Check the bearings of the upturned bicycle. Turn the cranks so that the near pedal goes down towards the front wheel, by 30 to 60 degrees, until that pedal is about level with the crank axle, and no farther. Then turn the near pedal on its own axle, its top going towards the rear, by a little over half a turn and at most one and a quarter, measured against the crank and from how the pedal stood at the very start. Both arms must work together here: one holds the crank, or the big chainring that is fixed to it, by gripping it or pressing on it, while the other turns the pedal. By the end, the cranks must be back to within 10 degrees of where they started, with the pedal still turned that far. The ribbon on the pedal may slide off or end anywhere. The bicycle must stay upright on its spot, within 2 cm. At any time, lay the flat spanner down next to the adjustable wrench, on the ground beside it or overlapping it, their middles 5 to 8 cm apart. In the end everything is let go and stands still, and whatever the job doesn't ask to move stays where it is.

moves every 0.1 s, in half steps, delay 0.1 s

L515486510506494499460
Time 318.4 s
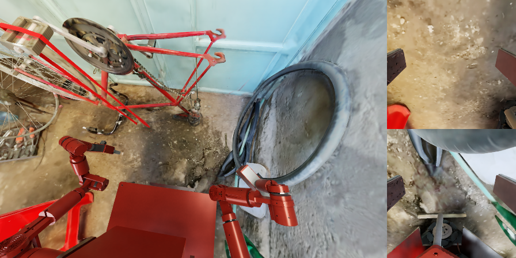C572 R555683239499600498562499422094e517658229 L352706283499600498600501491094e345678241

R496500502 L536476516510488499460
R496500502 L557460535518482496467
L567448550526478495486
L573432568533476494493
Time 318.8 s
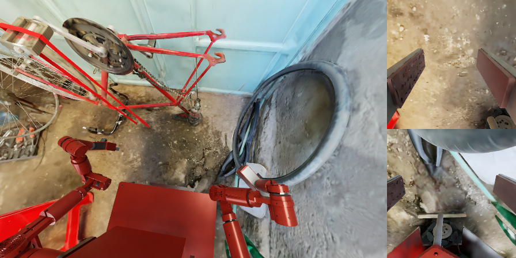C572 R555683239499600498562499422094e517658229 L359699289500600508600500501051e351676244

L574424579539476491500
L571416584541476489500
L565412583539478487500
L560406579538480485500
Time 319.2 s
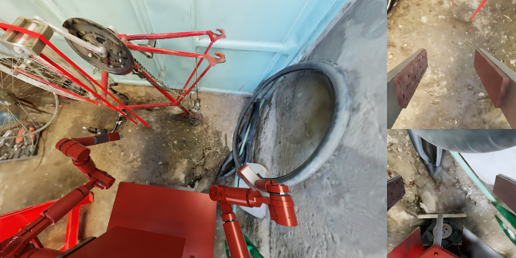C572 R555683239499600498562499422094e517658229 L373682306502593537598491518048e361669248

L558400577540480485500
L552396574540482483500e511466523
L549394568538484483500e501464524
L542388563538486483500
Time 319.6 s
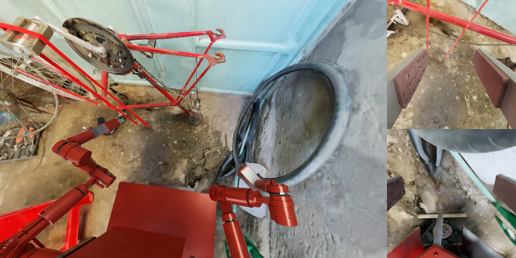C572 R555683239499600498562499422094e517658229 L385660323505577564592472526047e366662252

L542384559538486481500
L539380552538488481500
L536376546538490481500e497464521
L533374538538490479500e489462522
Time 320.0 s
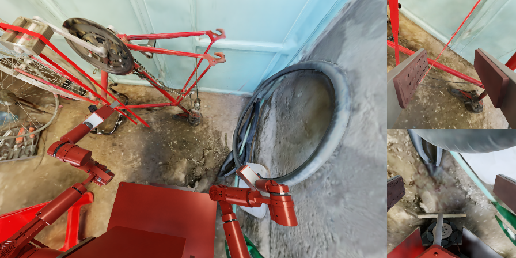C572 R555683239499600498562499422094e517658229 L392634335506555584585453524047e368655256

L528372533538492479500
L527368525540494479500
L523368519538494479500
L521380509534498482500e494466515
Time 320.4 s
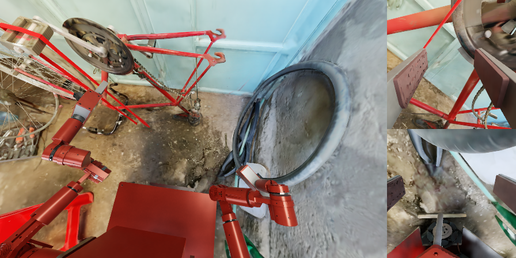C572 R555683239499600498562499422094e517658229 L397606342507527596575435513047e368647260

L519392504530500482500e486468514
L512420502523498487500
L510442501517498490500
L506474499507500495500
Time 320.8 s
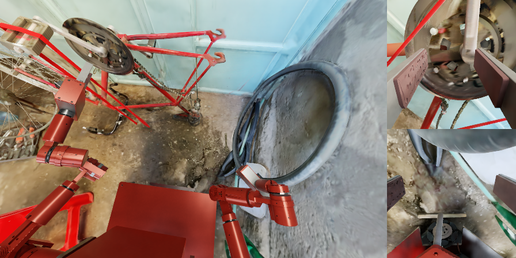C572 R555683239499600498562499422094e517658229 L400584342508506600567426499047e367641262

L504496500e494496503
L504504501e492498503
L502504502
L502506500
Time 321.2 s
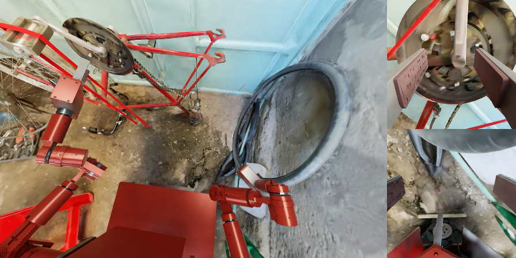C572 R555683239499600498562499422094e517658229 L401582342508503600566425497047e366640262

L504506500
L504502501
L502502500
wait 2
L514502516
L530504531
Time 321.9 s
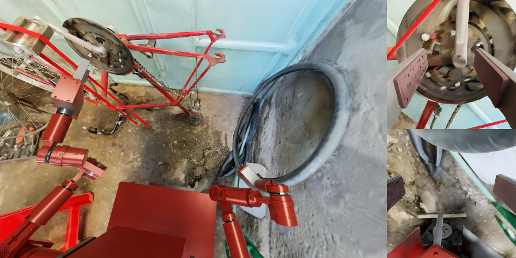C572 R555683239499600498562499422094e517658229 L401582343508504600566425498047e367640262

L534504548
L532504565e495480507
L521504556e489480507
L509502543502500502500
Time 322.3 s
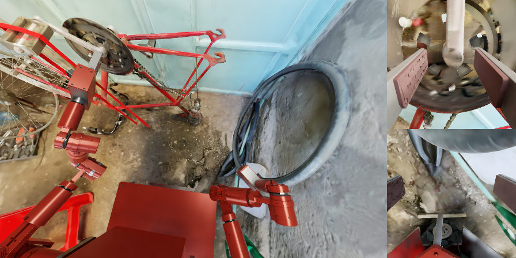C572 R555683239499600498562499422094e517658229 L408584354508504600566425498047e368637263

L503500528
L500500514
L501498506
hold
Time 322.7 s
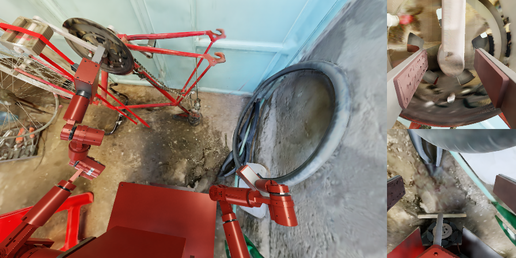C572 R555683239499600498562499422094e517658229 L409584359508503600566425497047e367635263

hold
hold
L500500500500502500460
L500500500500500500460
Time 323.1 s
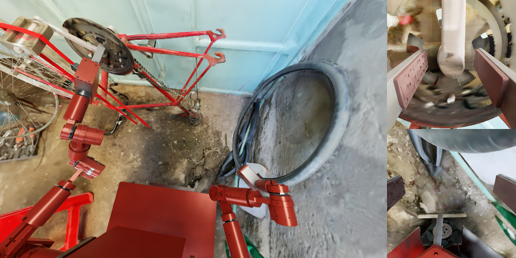C572 R555683239499600498562499422094e517658229 L409584359508503600566425497040e367635263

L500500500500500500468
L500500500500500500475
L500500500500500500475
L500500500500500500475
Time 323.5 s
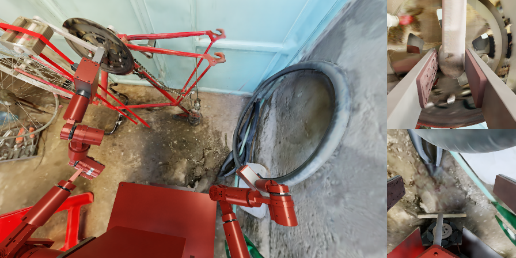C572 R555683239499600498562499422094e517658229 L409584359508503600566425497026e367635263

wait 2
L500500500499500490490
L500500500497500478490
L498502500498498464490
L498502498497498458490
L498502498496498454490e508508497
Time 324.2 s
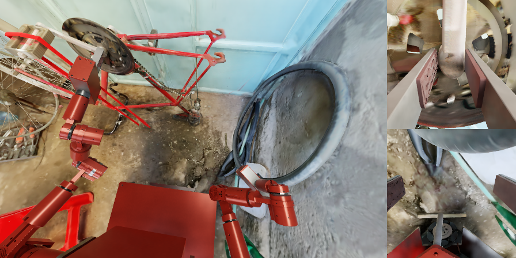C572 R555683239499600498562499422094e517658229 L409584359508504600551414499026e370637262

L498504500496498454490e502506498
L498502500497498456490
L498504500497498456490
L498502500497500462490
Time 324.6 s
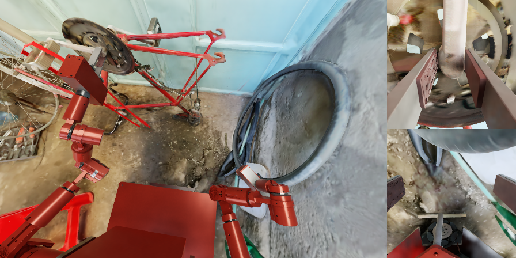C572 R555683239499600498562499422094e517658229 L409584359509503600520402501026e372638261

L498502500498500470490e487498506
L500500500498498486490e479494509
hold
hold
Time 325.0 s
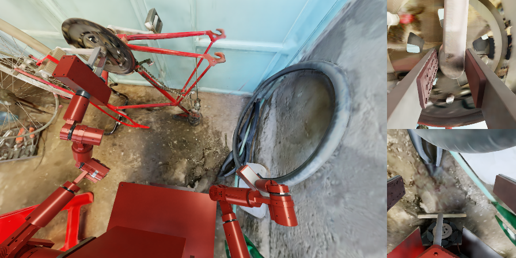C572 R555683239499600498562499422094e517658229 L409584359509503600502400503026e372639261

hold
hold
R486502518506490501466 L498500500501500510490
R474502533512480502466 L500500500503502522490
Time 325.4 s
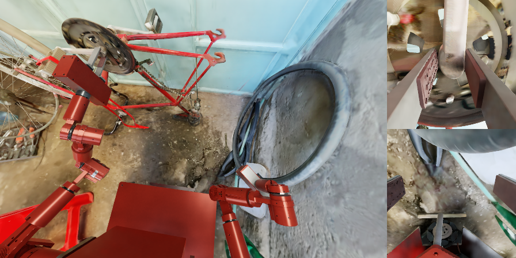C572 R555683239499600499563500423087e516658229 L409584359509503600503400503026e371638261

R455502556519468504481 L500500500503502538490
R441502574525460505495e482514484 L500498500504502548490e460476517
R426496586533450504500e479520480 L500496500505502558490e458470517
R421490593536446502500 L500496500506500564490
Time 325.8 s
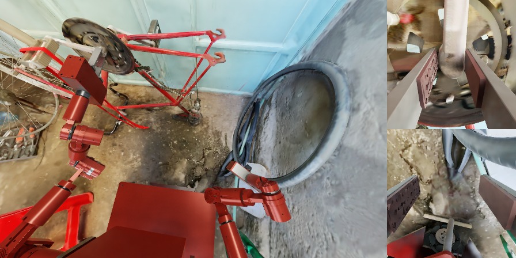C572 R544683252494599514581513442062e511659226 L409584359509503600533406500026e365635264

R417484595538446497500 L500494500506500566490
R417478593539446493500e495530478 L502496500504502564490
R418474589539446489500 L504496500504502564490e488484503
R420470587541448487500 L504496500506502564490e496490502
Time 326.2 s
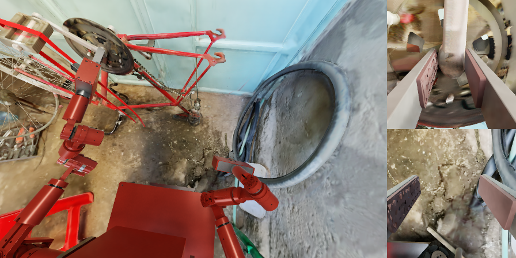C572 R527679272487592538597520484061e507663221 L409584359508504600573432496026e358629266

R422462582542450485500e502526482 L504498501506502562490
R423458578542452483500 L504498500506502564490
R425452576544456478500 L506498499506504566490e496490500
R424446572545458476500e513524488 L506498501504504566490e506500499
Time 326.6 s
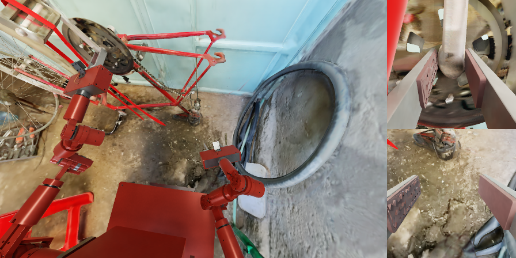C572 R511671290480578559597506525061e507668218 L409584359508503600596474494026e355625267

R424442566547460474500e525526493 L506498499504502562490
R429442563547462472500 L506500499506502562490
R430436555546464468500 L506500499506502564490e496494500
R432430551548470466500 L506502501506502566490e504502500
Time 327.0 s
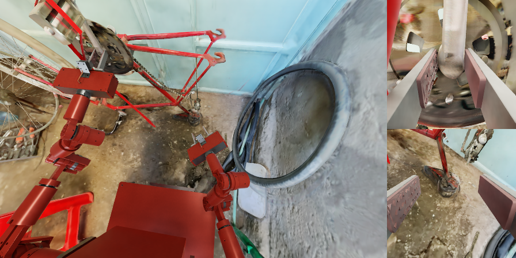C572 R495658304474559576583473549061e510672216 L410584359507504600597522493026e354623267

R433426545550474464500e548512512 L508502499506504564490
R434424538550476462500e565508522 L506502499506504564490
R440424534549478460500 L506502499504504564490e498496500
R441420528549482460500 L506504501504504564490e506504499
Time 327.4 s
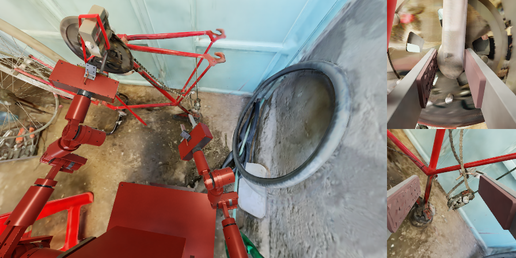C572 R480643313471537588560435547061e517674218 L410584359506503600575565493026e352620267

R442418521549486460500 L508504499506504562490
R441416515551488457500e536482528 L506504499506504564490
R445414509551494457500e532478530 L506504499506504566490e500498500
R448412504551498457500 L506504499506504564490e504506500
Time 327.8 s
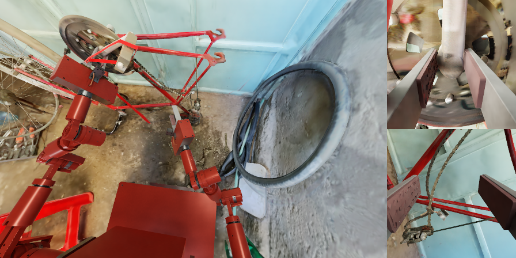C572 R468625317469512594531408522061e523672222 L410584359506503600536593495026e350618267

R447412497551500457500 L504506500503502558490
R448412490551502455500 L504506500503502554490
R456422483545506460500 L504504500503502540490e504510500
R461430479542510467500e476490503 L504504500501502528490e508518499
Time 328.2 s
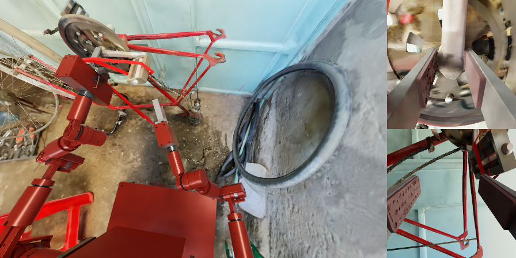C572 R457607317469486594500401485061e525667227 L410584359506502600495600498026e350618267

R472448483531508474500e473498495 L504506500499502512490
R476460487522504481500 L504504500
R489480493511502491500 L504504501e514518498
R498494498 L504504501e512518499
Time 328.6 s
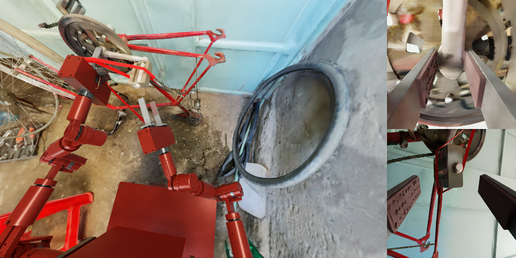C572 R452597314470472591482408466061e522665227 L410584359506502600485599499026e352620267

L506504499
L504504500
L504504500
L504502500
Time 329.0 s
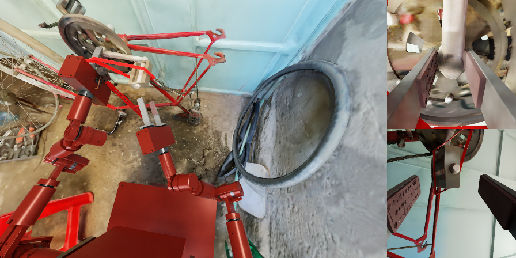C572 R451597313470472591481408465061e522665228 L410584359506502600485599499026e353622267

L504504500
L506504499
L504504500
L504504500
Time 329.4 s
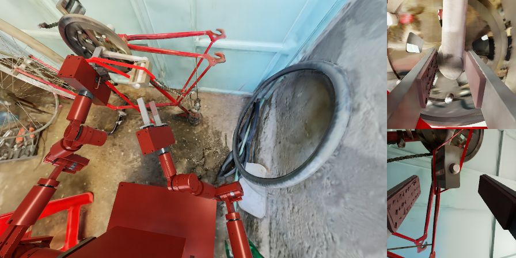C572 R451597313470472591481408465061e522665228 L410584359506502600485599499026e353622267

L504504501
L504504501
L506504499
L504502500
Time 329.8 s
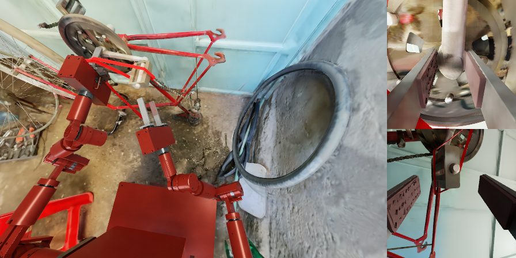C572 R451597313470472591481408465061e522665228 L410584359506502600486599499026e353622267

L504504500
L506504499
L504504500
L504504500
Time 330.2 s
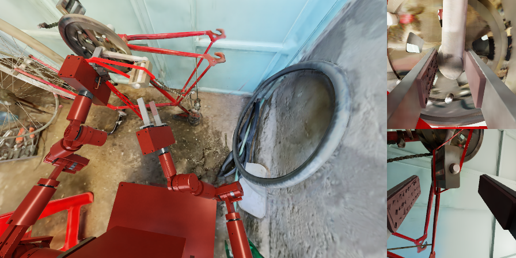C572 R451597313470472591481408465061e522665228 L410584359506502600486599499026e353622267

R492494519 L506502499
R482490536502498500500 L504504500
R478484553 L504504500
R475480562502498500500e471470510 L504504501
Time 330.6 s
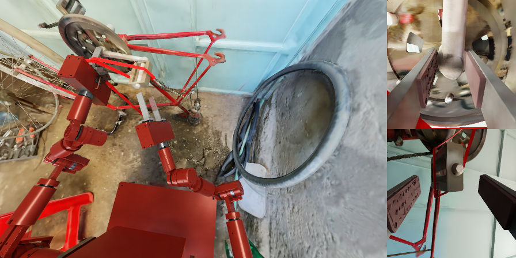C572 R450596320470471591481408465061e521662229 L410584359506502600486599499026e353622267

R478480551e468474506 L504504501
R483486540 L504502500
R489488526 L504504500
R494492513 L504504500
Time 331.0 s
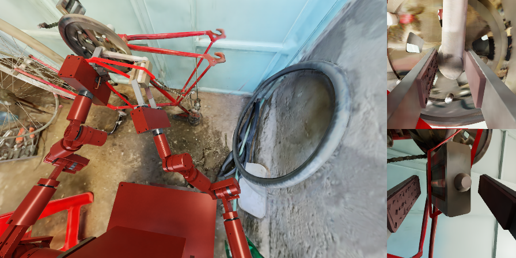C572 R446593330469471591481409464061e516656231 L410584359506502600486599499026e353622267

R497498504 L506504499
L504504500
L504504500
L504504500
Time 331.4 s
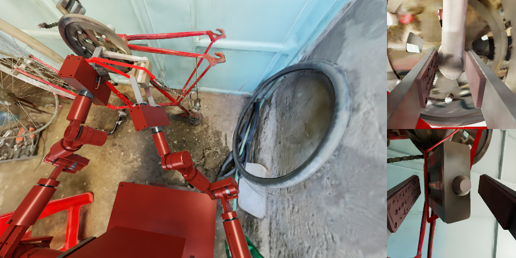C572 R445592331469471590481409464061e515655231 L410584359506502600486599499026e353622267

L504504501
L504504501
L504504500
L504502500
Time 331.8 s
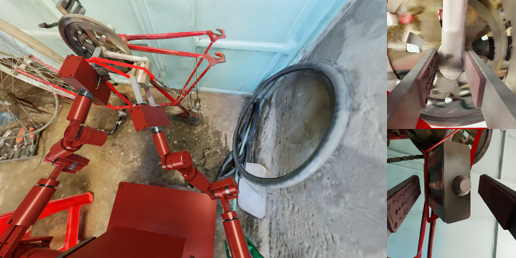C572 R445592331469471590481409464061e515655231 L410584359506502600486599499026e353622267

L504502500
L504504500
L506504499
L504504500
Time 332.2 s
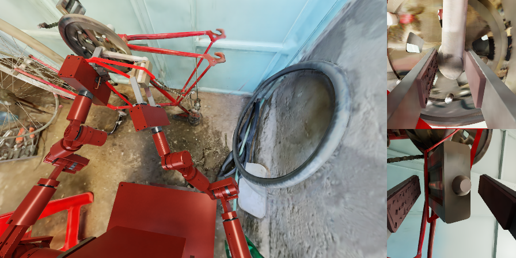C572 R445592331469471590481409464061e515655231 L410584359506502600486599499026e353622267

L504504500
L504504500
L504504501
L504504501
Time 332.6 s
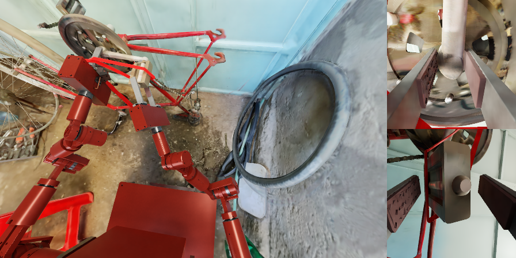C572 R445592331469471590481409464061e515655231 L410584359506502600486599499026e353622267

L504504500
L506502499
R498498496500498500480 L504504500
R495498495500496502480 L504504500
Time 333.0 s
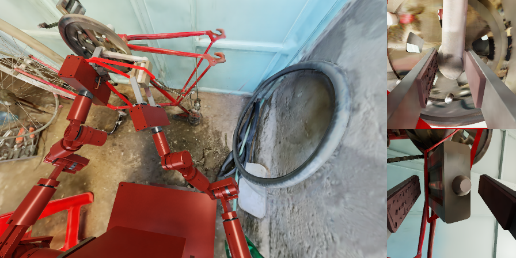C572 R445592331469471590481409464055e515656231 L410584359506502600486599499026e353622267

R498500496494492519492 L504502500
R500500498488488534500 L504504501
R498502500479480555500 L504504500
R496500500473474574500 L504504500
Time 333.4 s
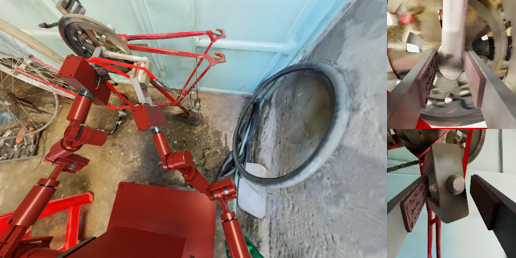C572 R445591330468470590501405468042e513657229 L410584359506502600486599499026e353622267

R496500500468472585500 L504504500
R496500499467470589500 L504504500
R498498498468470587500 L504504500
R498498500468470587500 L504504501
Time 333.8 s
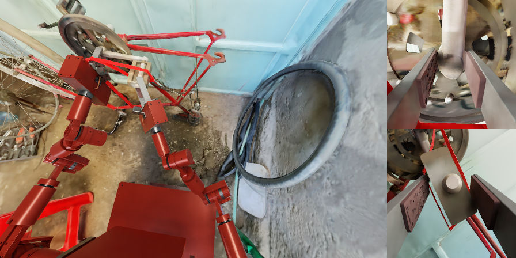C572 R445591330468470590563422497042e507659226 L410584359506502600486599499026e353622267

R498498500468470587500 L504504501
R498496500468470587500 L504504500
R500496500468470587500 L506502499
R500496500468470587500 L504504500
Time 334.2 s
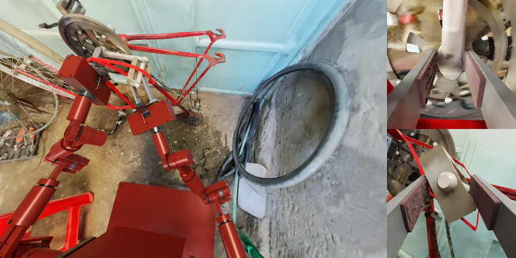C572 R444591330467470590594480528042e507659226 L410584359506502600486599499026e353622267

R502496500468472587500 L504504500
R502496500466470587500 L506502499
R502496500468470585500 L504504500
R502498500468470587500 L504504500
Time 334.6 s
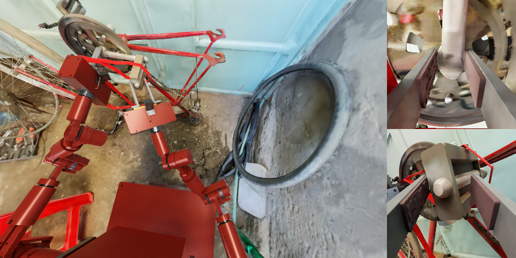C572 R444590330467470589575549544042e507658226 L410584359506502600486599499026e353622267

R506498499468470587500 L504504500
R510496499468470587500 L504504501
R516502500466470587500 L504504501
R522506499466472587500 L504504500
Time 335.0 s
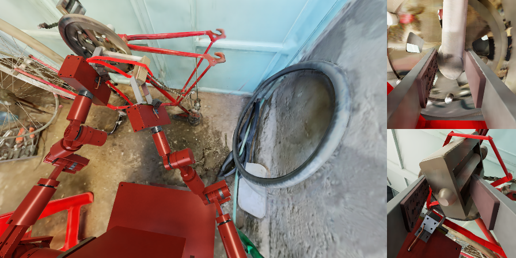C572 R446589330467469589517591538042e506659225 L410584359506502600486599499026e353622267

R518518498466472587500 L506502499
R514528498468470587500 L504504500
R504530500470470582500 L504504500
R494528501470472580500 L506504499
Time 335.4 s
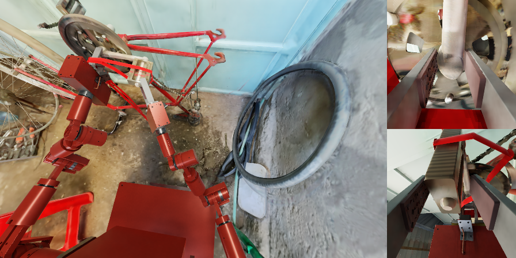C572 R449592329467469589450586511042e506663223 L410584359506502600486599499026e353622267

R492518499477480561500 L504504500
R492510499483486542500 L504502500
R496506500493492521500 L504504501
L504504501
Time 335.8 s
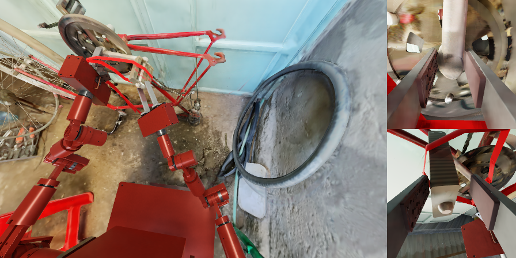C572 R447596329467469589419558490042e506664221 L410584359506502600486599499026e353622267

L504504500
L504504500
L506502499
L506504499
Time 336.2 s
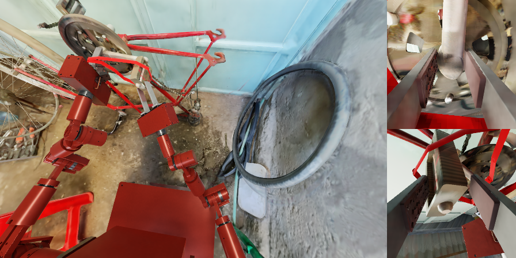C572 R447596329467469589419557490042e506665221 L410584359506502600486599499026e353622267

L504504500
L504502500
L504504500
L504504500
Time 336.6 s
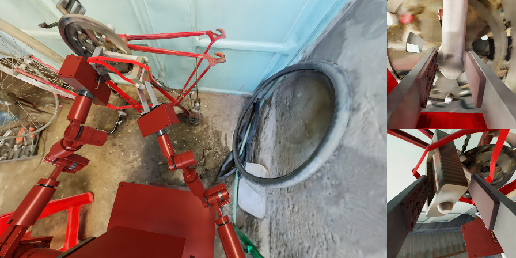C572 R447596329467469589419557490042e506665221 L410584359506502600486599499026e353622267

L504504500
L504504501
L504504501
L504504500
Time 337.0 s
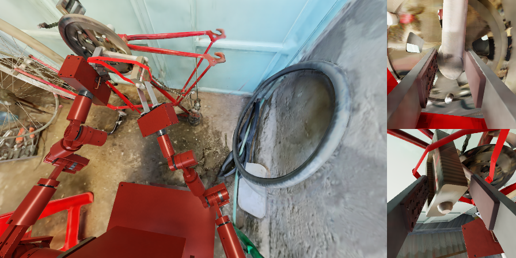C572 R447596329467469589419557490042e506665221 L410584359506502600486599499026e353622267

L506502499
L504504500
L504504500
L504502500
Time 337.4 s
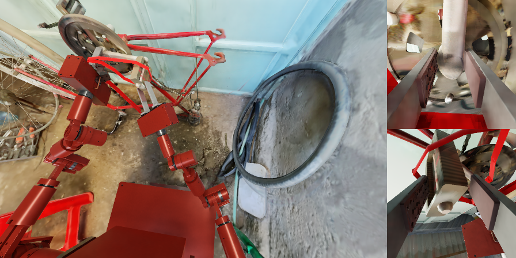C572 R447596329467469589419557490042e506665221 L410584359506502600486599499026e353622267

L504504500
R504504485500500500512 L504504500
R510510470500500500512 L504504501
R518526449497500494500 L504504501e522528495
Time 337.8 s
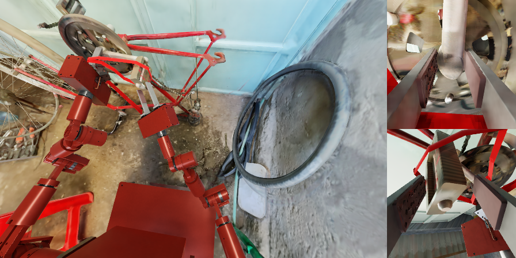C572 R448596327467469589419557490052e507667220 L410584359506502600486599499026e353623267

R524540433497500490500 L504504500e530536494
R511574460495498460500 L508506499
R495604493494496432500 L506504499
R493606511494494422500 L504502500499500488490e525526493
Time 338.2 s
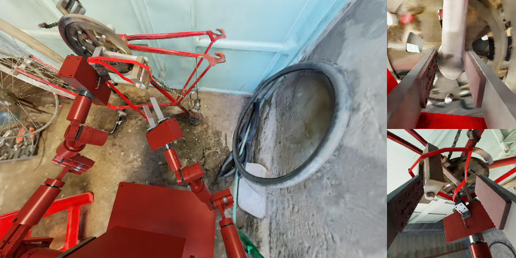C572 R450609318460479589433573487054e515673218 L410584359506502600486599499026e357627266

R488602516496492422500e587462554 L504502500497500476490e535532492
R494596515501488423500 L506502499497500458490
R497594508503482423500 L506500499496500448490
R502592502505478425500e541474521 L506500499494500434490
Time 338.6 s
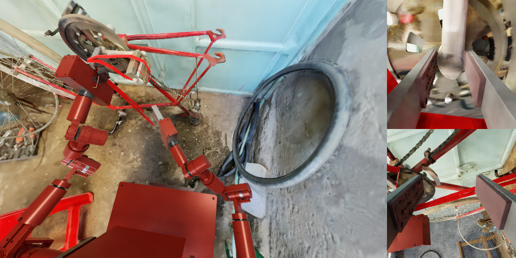C572 R448631320449507586486598483054e533667228 L410584359506502600507600497026e363632265

R506590497505476425500e519484510 L506498499493500428490
R506588487505470431500 L504498500493500424490
R508582483508464433500 L504496500495498426490
R516580482510460432500e519484508 L504496501495498426490e521506491
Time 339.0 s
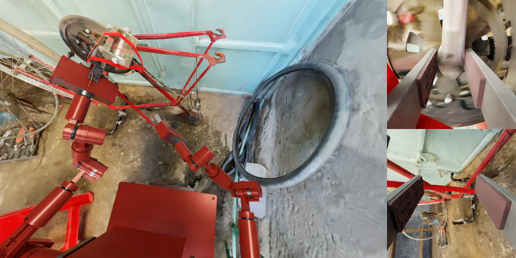C572 R448650318443534575543590492054e541661232 L410584359506503600557582494026e371636262

R517576476510458436500e498498500 L504496500495498426490e510500497
R518574468509454440500 L502496500495500426490
R520570465511450442500 L500496500495500426490
R524564463511446446500 L500496500495498426490e513502494
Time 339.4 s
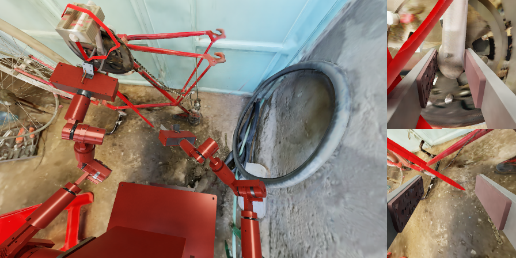C572 R452667312442556559578559520054e544659233 L410584359507503600592539493026e376638260

R527562460510442448500e486504498 L502496500493498426490e504498500
R529554456508440455500 L500498500493500428490
R531552454509438457500 L498500500495498426490
R536546453509434461500 L498500500495498424490e511506493
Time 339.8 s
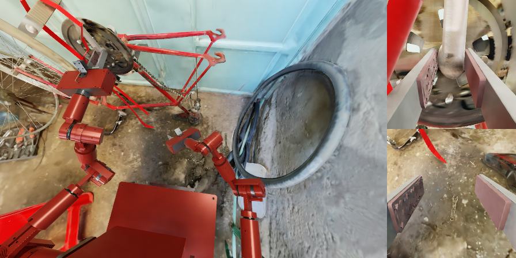C572 R459680304445574539576525560054e542658234 L410584359507504600599485493026e380639258

R536540449508432465500 L498500500495498426490e500502500
R540540447508430467500 L498500500496498436490
R540542447506430471500 L498500500497498442490
R527558454503452479500 L498500500497500456490e494500503
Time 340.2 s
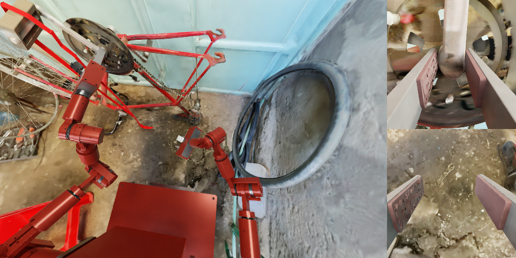C572 R468689293452586517539503592054e540658234 L409584359508504600578438496026e383640256

R513572460502472488500 L500500500496500468490e477498511
R507564473499488494500e484548472 L500500500499500488490
R500546484e476542473
R499524492 Le479498511
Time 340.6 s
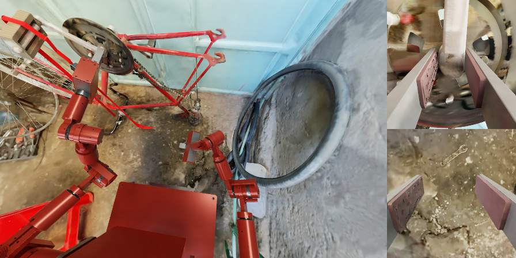C572 R471701286457590510521500598054e538663231 L409584359508504600565424497026e382640257

R498506498 Le481496510
hold
hold
hold
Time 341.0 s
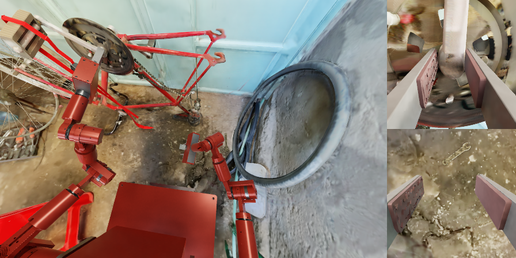C572 R470703285457590509521501598054e537665229 L409584359509504600565424497026e380640258

hold
hold
hold
hold
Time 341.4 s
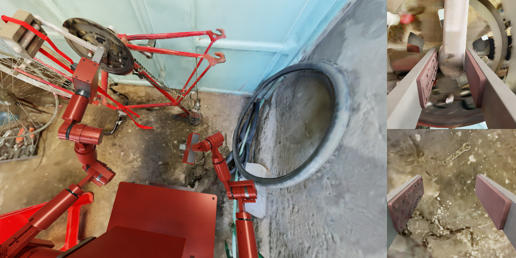C572 R470703285457590509521501598054e537665229 L409584359509504600565424497026e379640258

hold
hold
hold
hold
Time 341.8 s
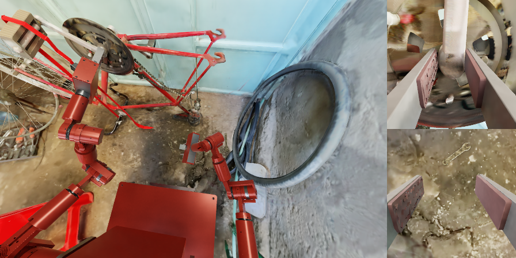C572 R470703285457590509521501598054e537665229 L409584359509504600565424497026e379640258

hold
hold
hold
hold
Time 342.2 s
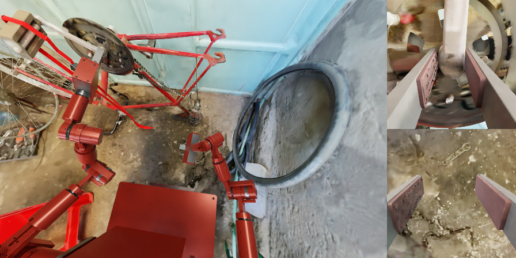C572 R470703285457590509521501598054e536666229 L409584359509504600565424497026e379640258

R488516503502508502490 L500500500500500500519
R474530505502518502490 L500500500500500500519
R459552507500528504495 L498500484500500500514e471498512
R447566513500536504500 L496500468e464500515
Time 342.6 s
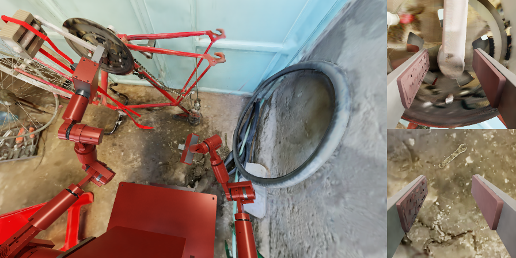C572 R467707287457589514531499595045e534669226 L409584358509504600565424497044e379640258

R443576511502540504500e444546453 L493498444
R439580512502540504500e439544449 L491498427
R441584509500540504500 L494500418e482506504
R443582511502538504500 L493500414e477498509
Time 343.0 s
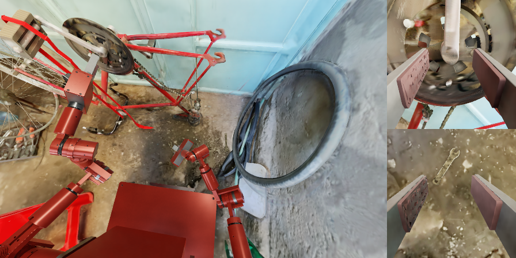C572 R455723290461587529558499582045e524677217 L408583345509503600565424497044e375641259

R445586511502534502500 L490498417
R447586513500532502500 L492496418
R457582511500526502500 L496498438
R465578508502520502500 L497500456e485484510
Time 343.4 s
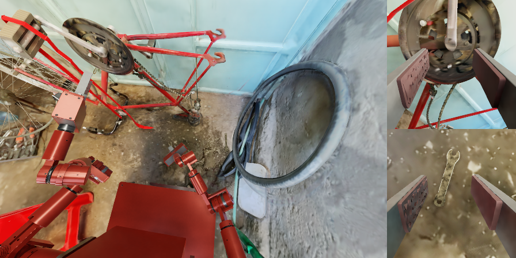C572 R444741293468586539577500564045e513679212 L406582328509503600565424497044e374641260

R479560507502512502500 L497500478e474482515
R486542504 L497498494
R494520503
R498504502
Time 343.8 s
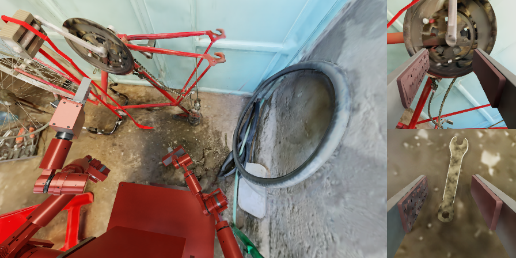C572 R441753294470586542581500558045e507677211 L406583324509503600565424497044e372639261

hold
hold
hold
R501510496
R501522496498500498500
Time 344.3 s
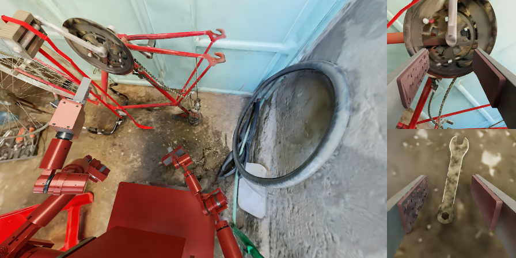C572 R441753295470586542581499558045e507677211 L406583324509503600565424497044e372639261

R502518500
R498508500
R500506500
R500506500
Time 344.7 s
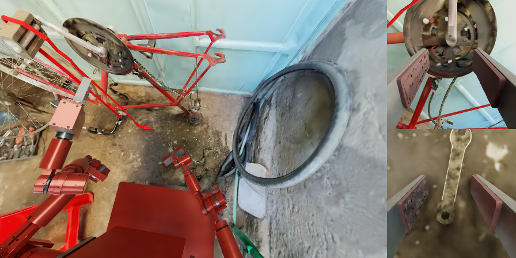C572 R441757294471586541581500558045e506676211 L406583324509503600565424497044e372639261

hold
hold
hold
hold
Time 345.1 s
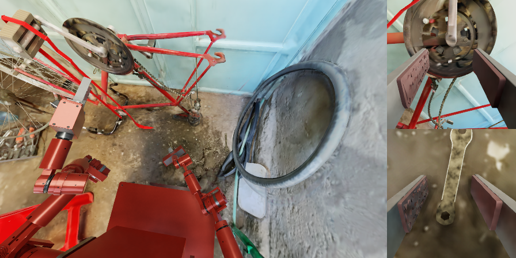C572 R441757294471586541581499559045e506676212 L406583324509503600565424497044e372639261

R500502500500500500460
R500504500500500500460
R500502500500500500471
R500502500500500500480
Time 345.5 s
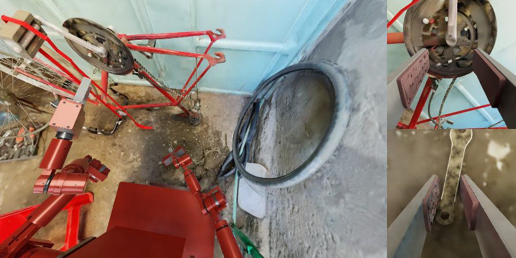C572 R441758294471586541581499559021e506676212 L406583324509503600565424497044e372639261

R500502500500500500480
R500500500500500500480
hold
hold
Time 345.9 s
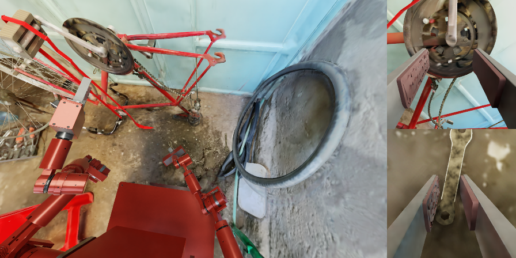C572 R441758294471586541581499559021e506676212 L406583324509503600565424497044e372639261

R502482502
R502462504
R511434507500504500490
R522412511500506500490
R545402519500512500490
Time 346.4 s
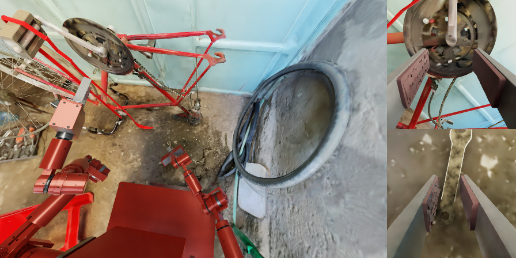C572 R441747294471586541582500558021e509677212 L406583324509503600565424497044e372639261

R565398524500518500490
R592418529502524500490
R607436531502528500490
R621460531500532498490
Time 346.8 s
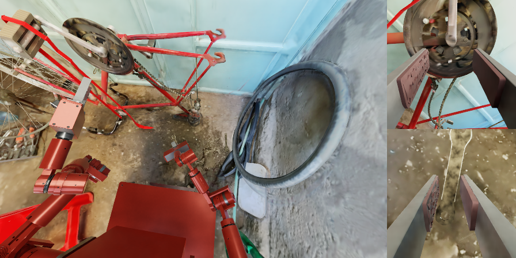C572 R456728300477586546589500545021e517677215 L406583324509503600565424497044e372639261

R625474531500534500490
R628490528500536500490
R630500526500538500490
R629512518500540498490
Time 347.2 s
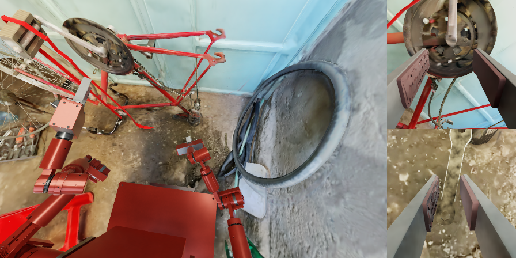C572 R482723306490586550598500520021e527679216 L406583324509503600565424497044e372639261

R629518514500540498490
R628530506500542500490
R627538500500544500490
R614548490500542500490
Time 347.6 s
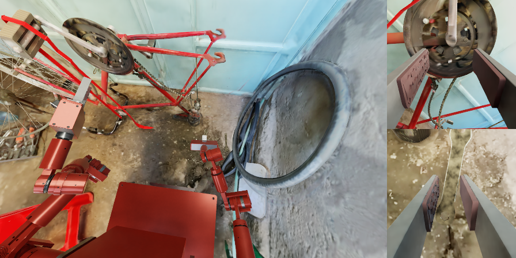C572 R509728309506586551599500489021e535682213 L406583324509503600565424497044e372639261

R599552486500540500490e507520473
R573546485498530498490e497516478
R551536488498522498490
R523518493500512500490
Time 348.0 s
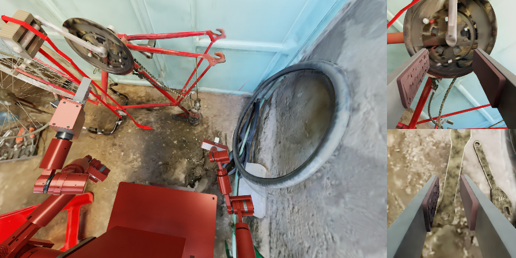C572 R529737306520586547593499463021e538686209 L406583324509503600565424497044e372639261

R506504497
hold
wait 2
R502518498
R504538498
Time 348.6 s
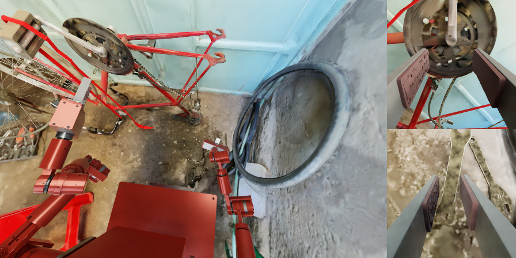C572 R530739306521586547592499460021e538686208 L406583324509503600565424497044e372639261

R505556495500498500490
R505566495
R503556496
R502542498
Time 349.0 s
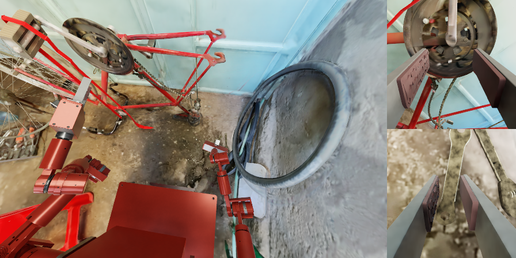C572 R531751305520586547592499461021e538688205 L406583324509503600565424497044e372639261

R500524500
R500512500
R500510500
R500510500
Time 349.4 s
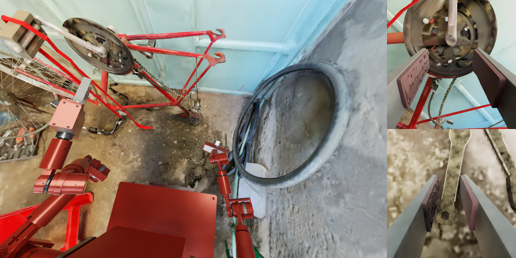C572 R532755305520586547592500461021e538689205 L406583324509503600565424497044e372639261

R500506500
hold
hold
hold
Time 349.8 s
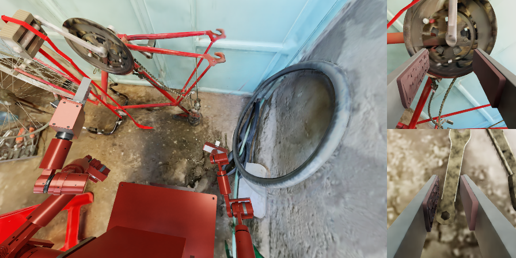C572 R532756305520586547592500461021e538689205 L406583324509503600565424497044e372639261

R498500500502500500520
R500500500502500500520
R500500500500500500513
hold
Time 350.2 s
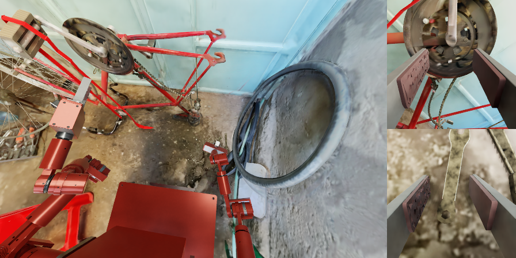C572 R532757305520586547592500461040e538689204 L406583324509503600565424497044e372639261

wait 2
R500480498
R498460496
R490432487
R485414478
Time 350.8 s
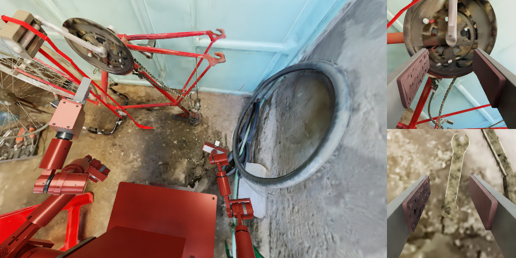C572 R530751304520586547592500461040e538689204 L406583324509503600565424497044e372639261

R478412468
R471414459
R473434463e475504493
R478452470e475504493
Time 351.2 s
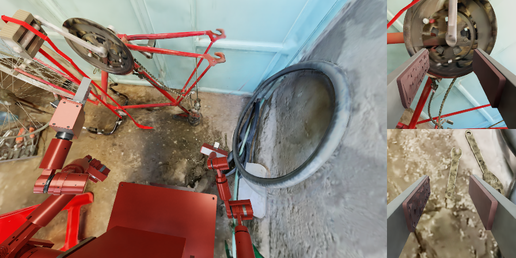C572 R527732297521585548592499461040e537689203 L406583324509503600565424497044e372639261

R488478483
R496494497
hold
hold
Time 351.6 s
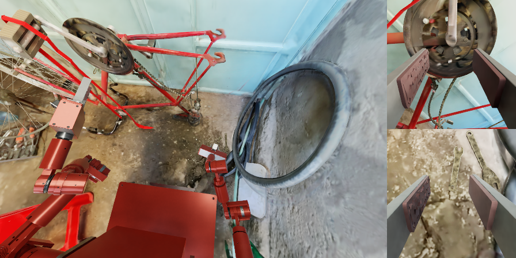C572 R524728294521586547592500461040e534690202 L406583324509503600565424497044e372639261

hold
hold
hold
hold
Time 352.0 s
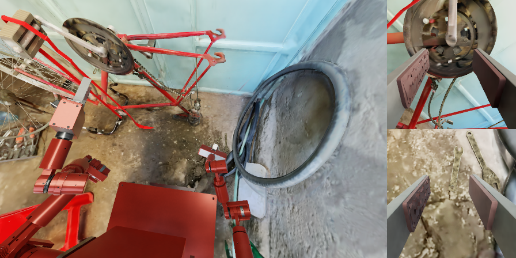C572 R524728294521586547592500461040e534690202 L406583324509503600565424497044e372639261

hold
hold
hold
hold
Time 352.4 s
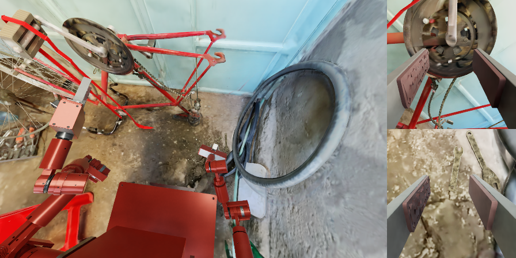C572 R524728294521586547592500461040e534690202 L406583324509503600565424497044e372639261

hold
hold
hold
hold
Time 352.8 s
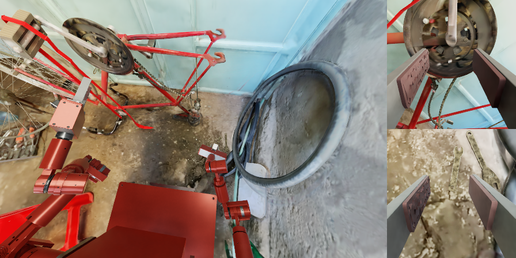C572 R524728294521586547592500461040e534690202 L406583324509503600565424497044e372639261

done
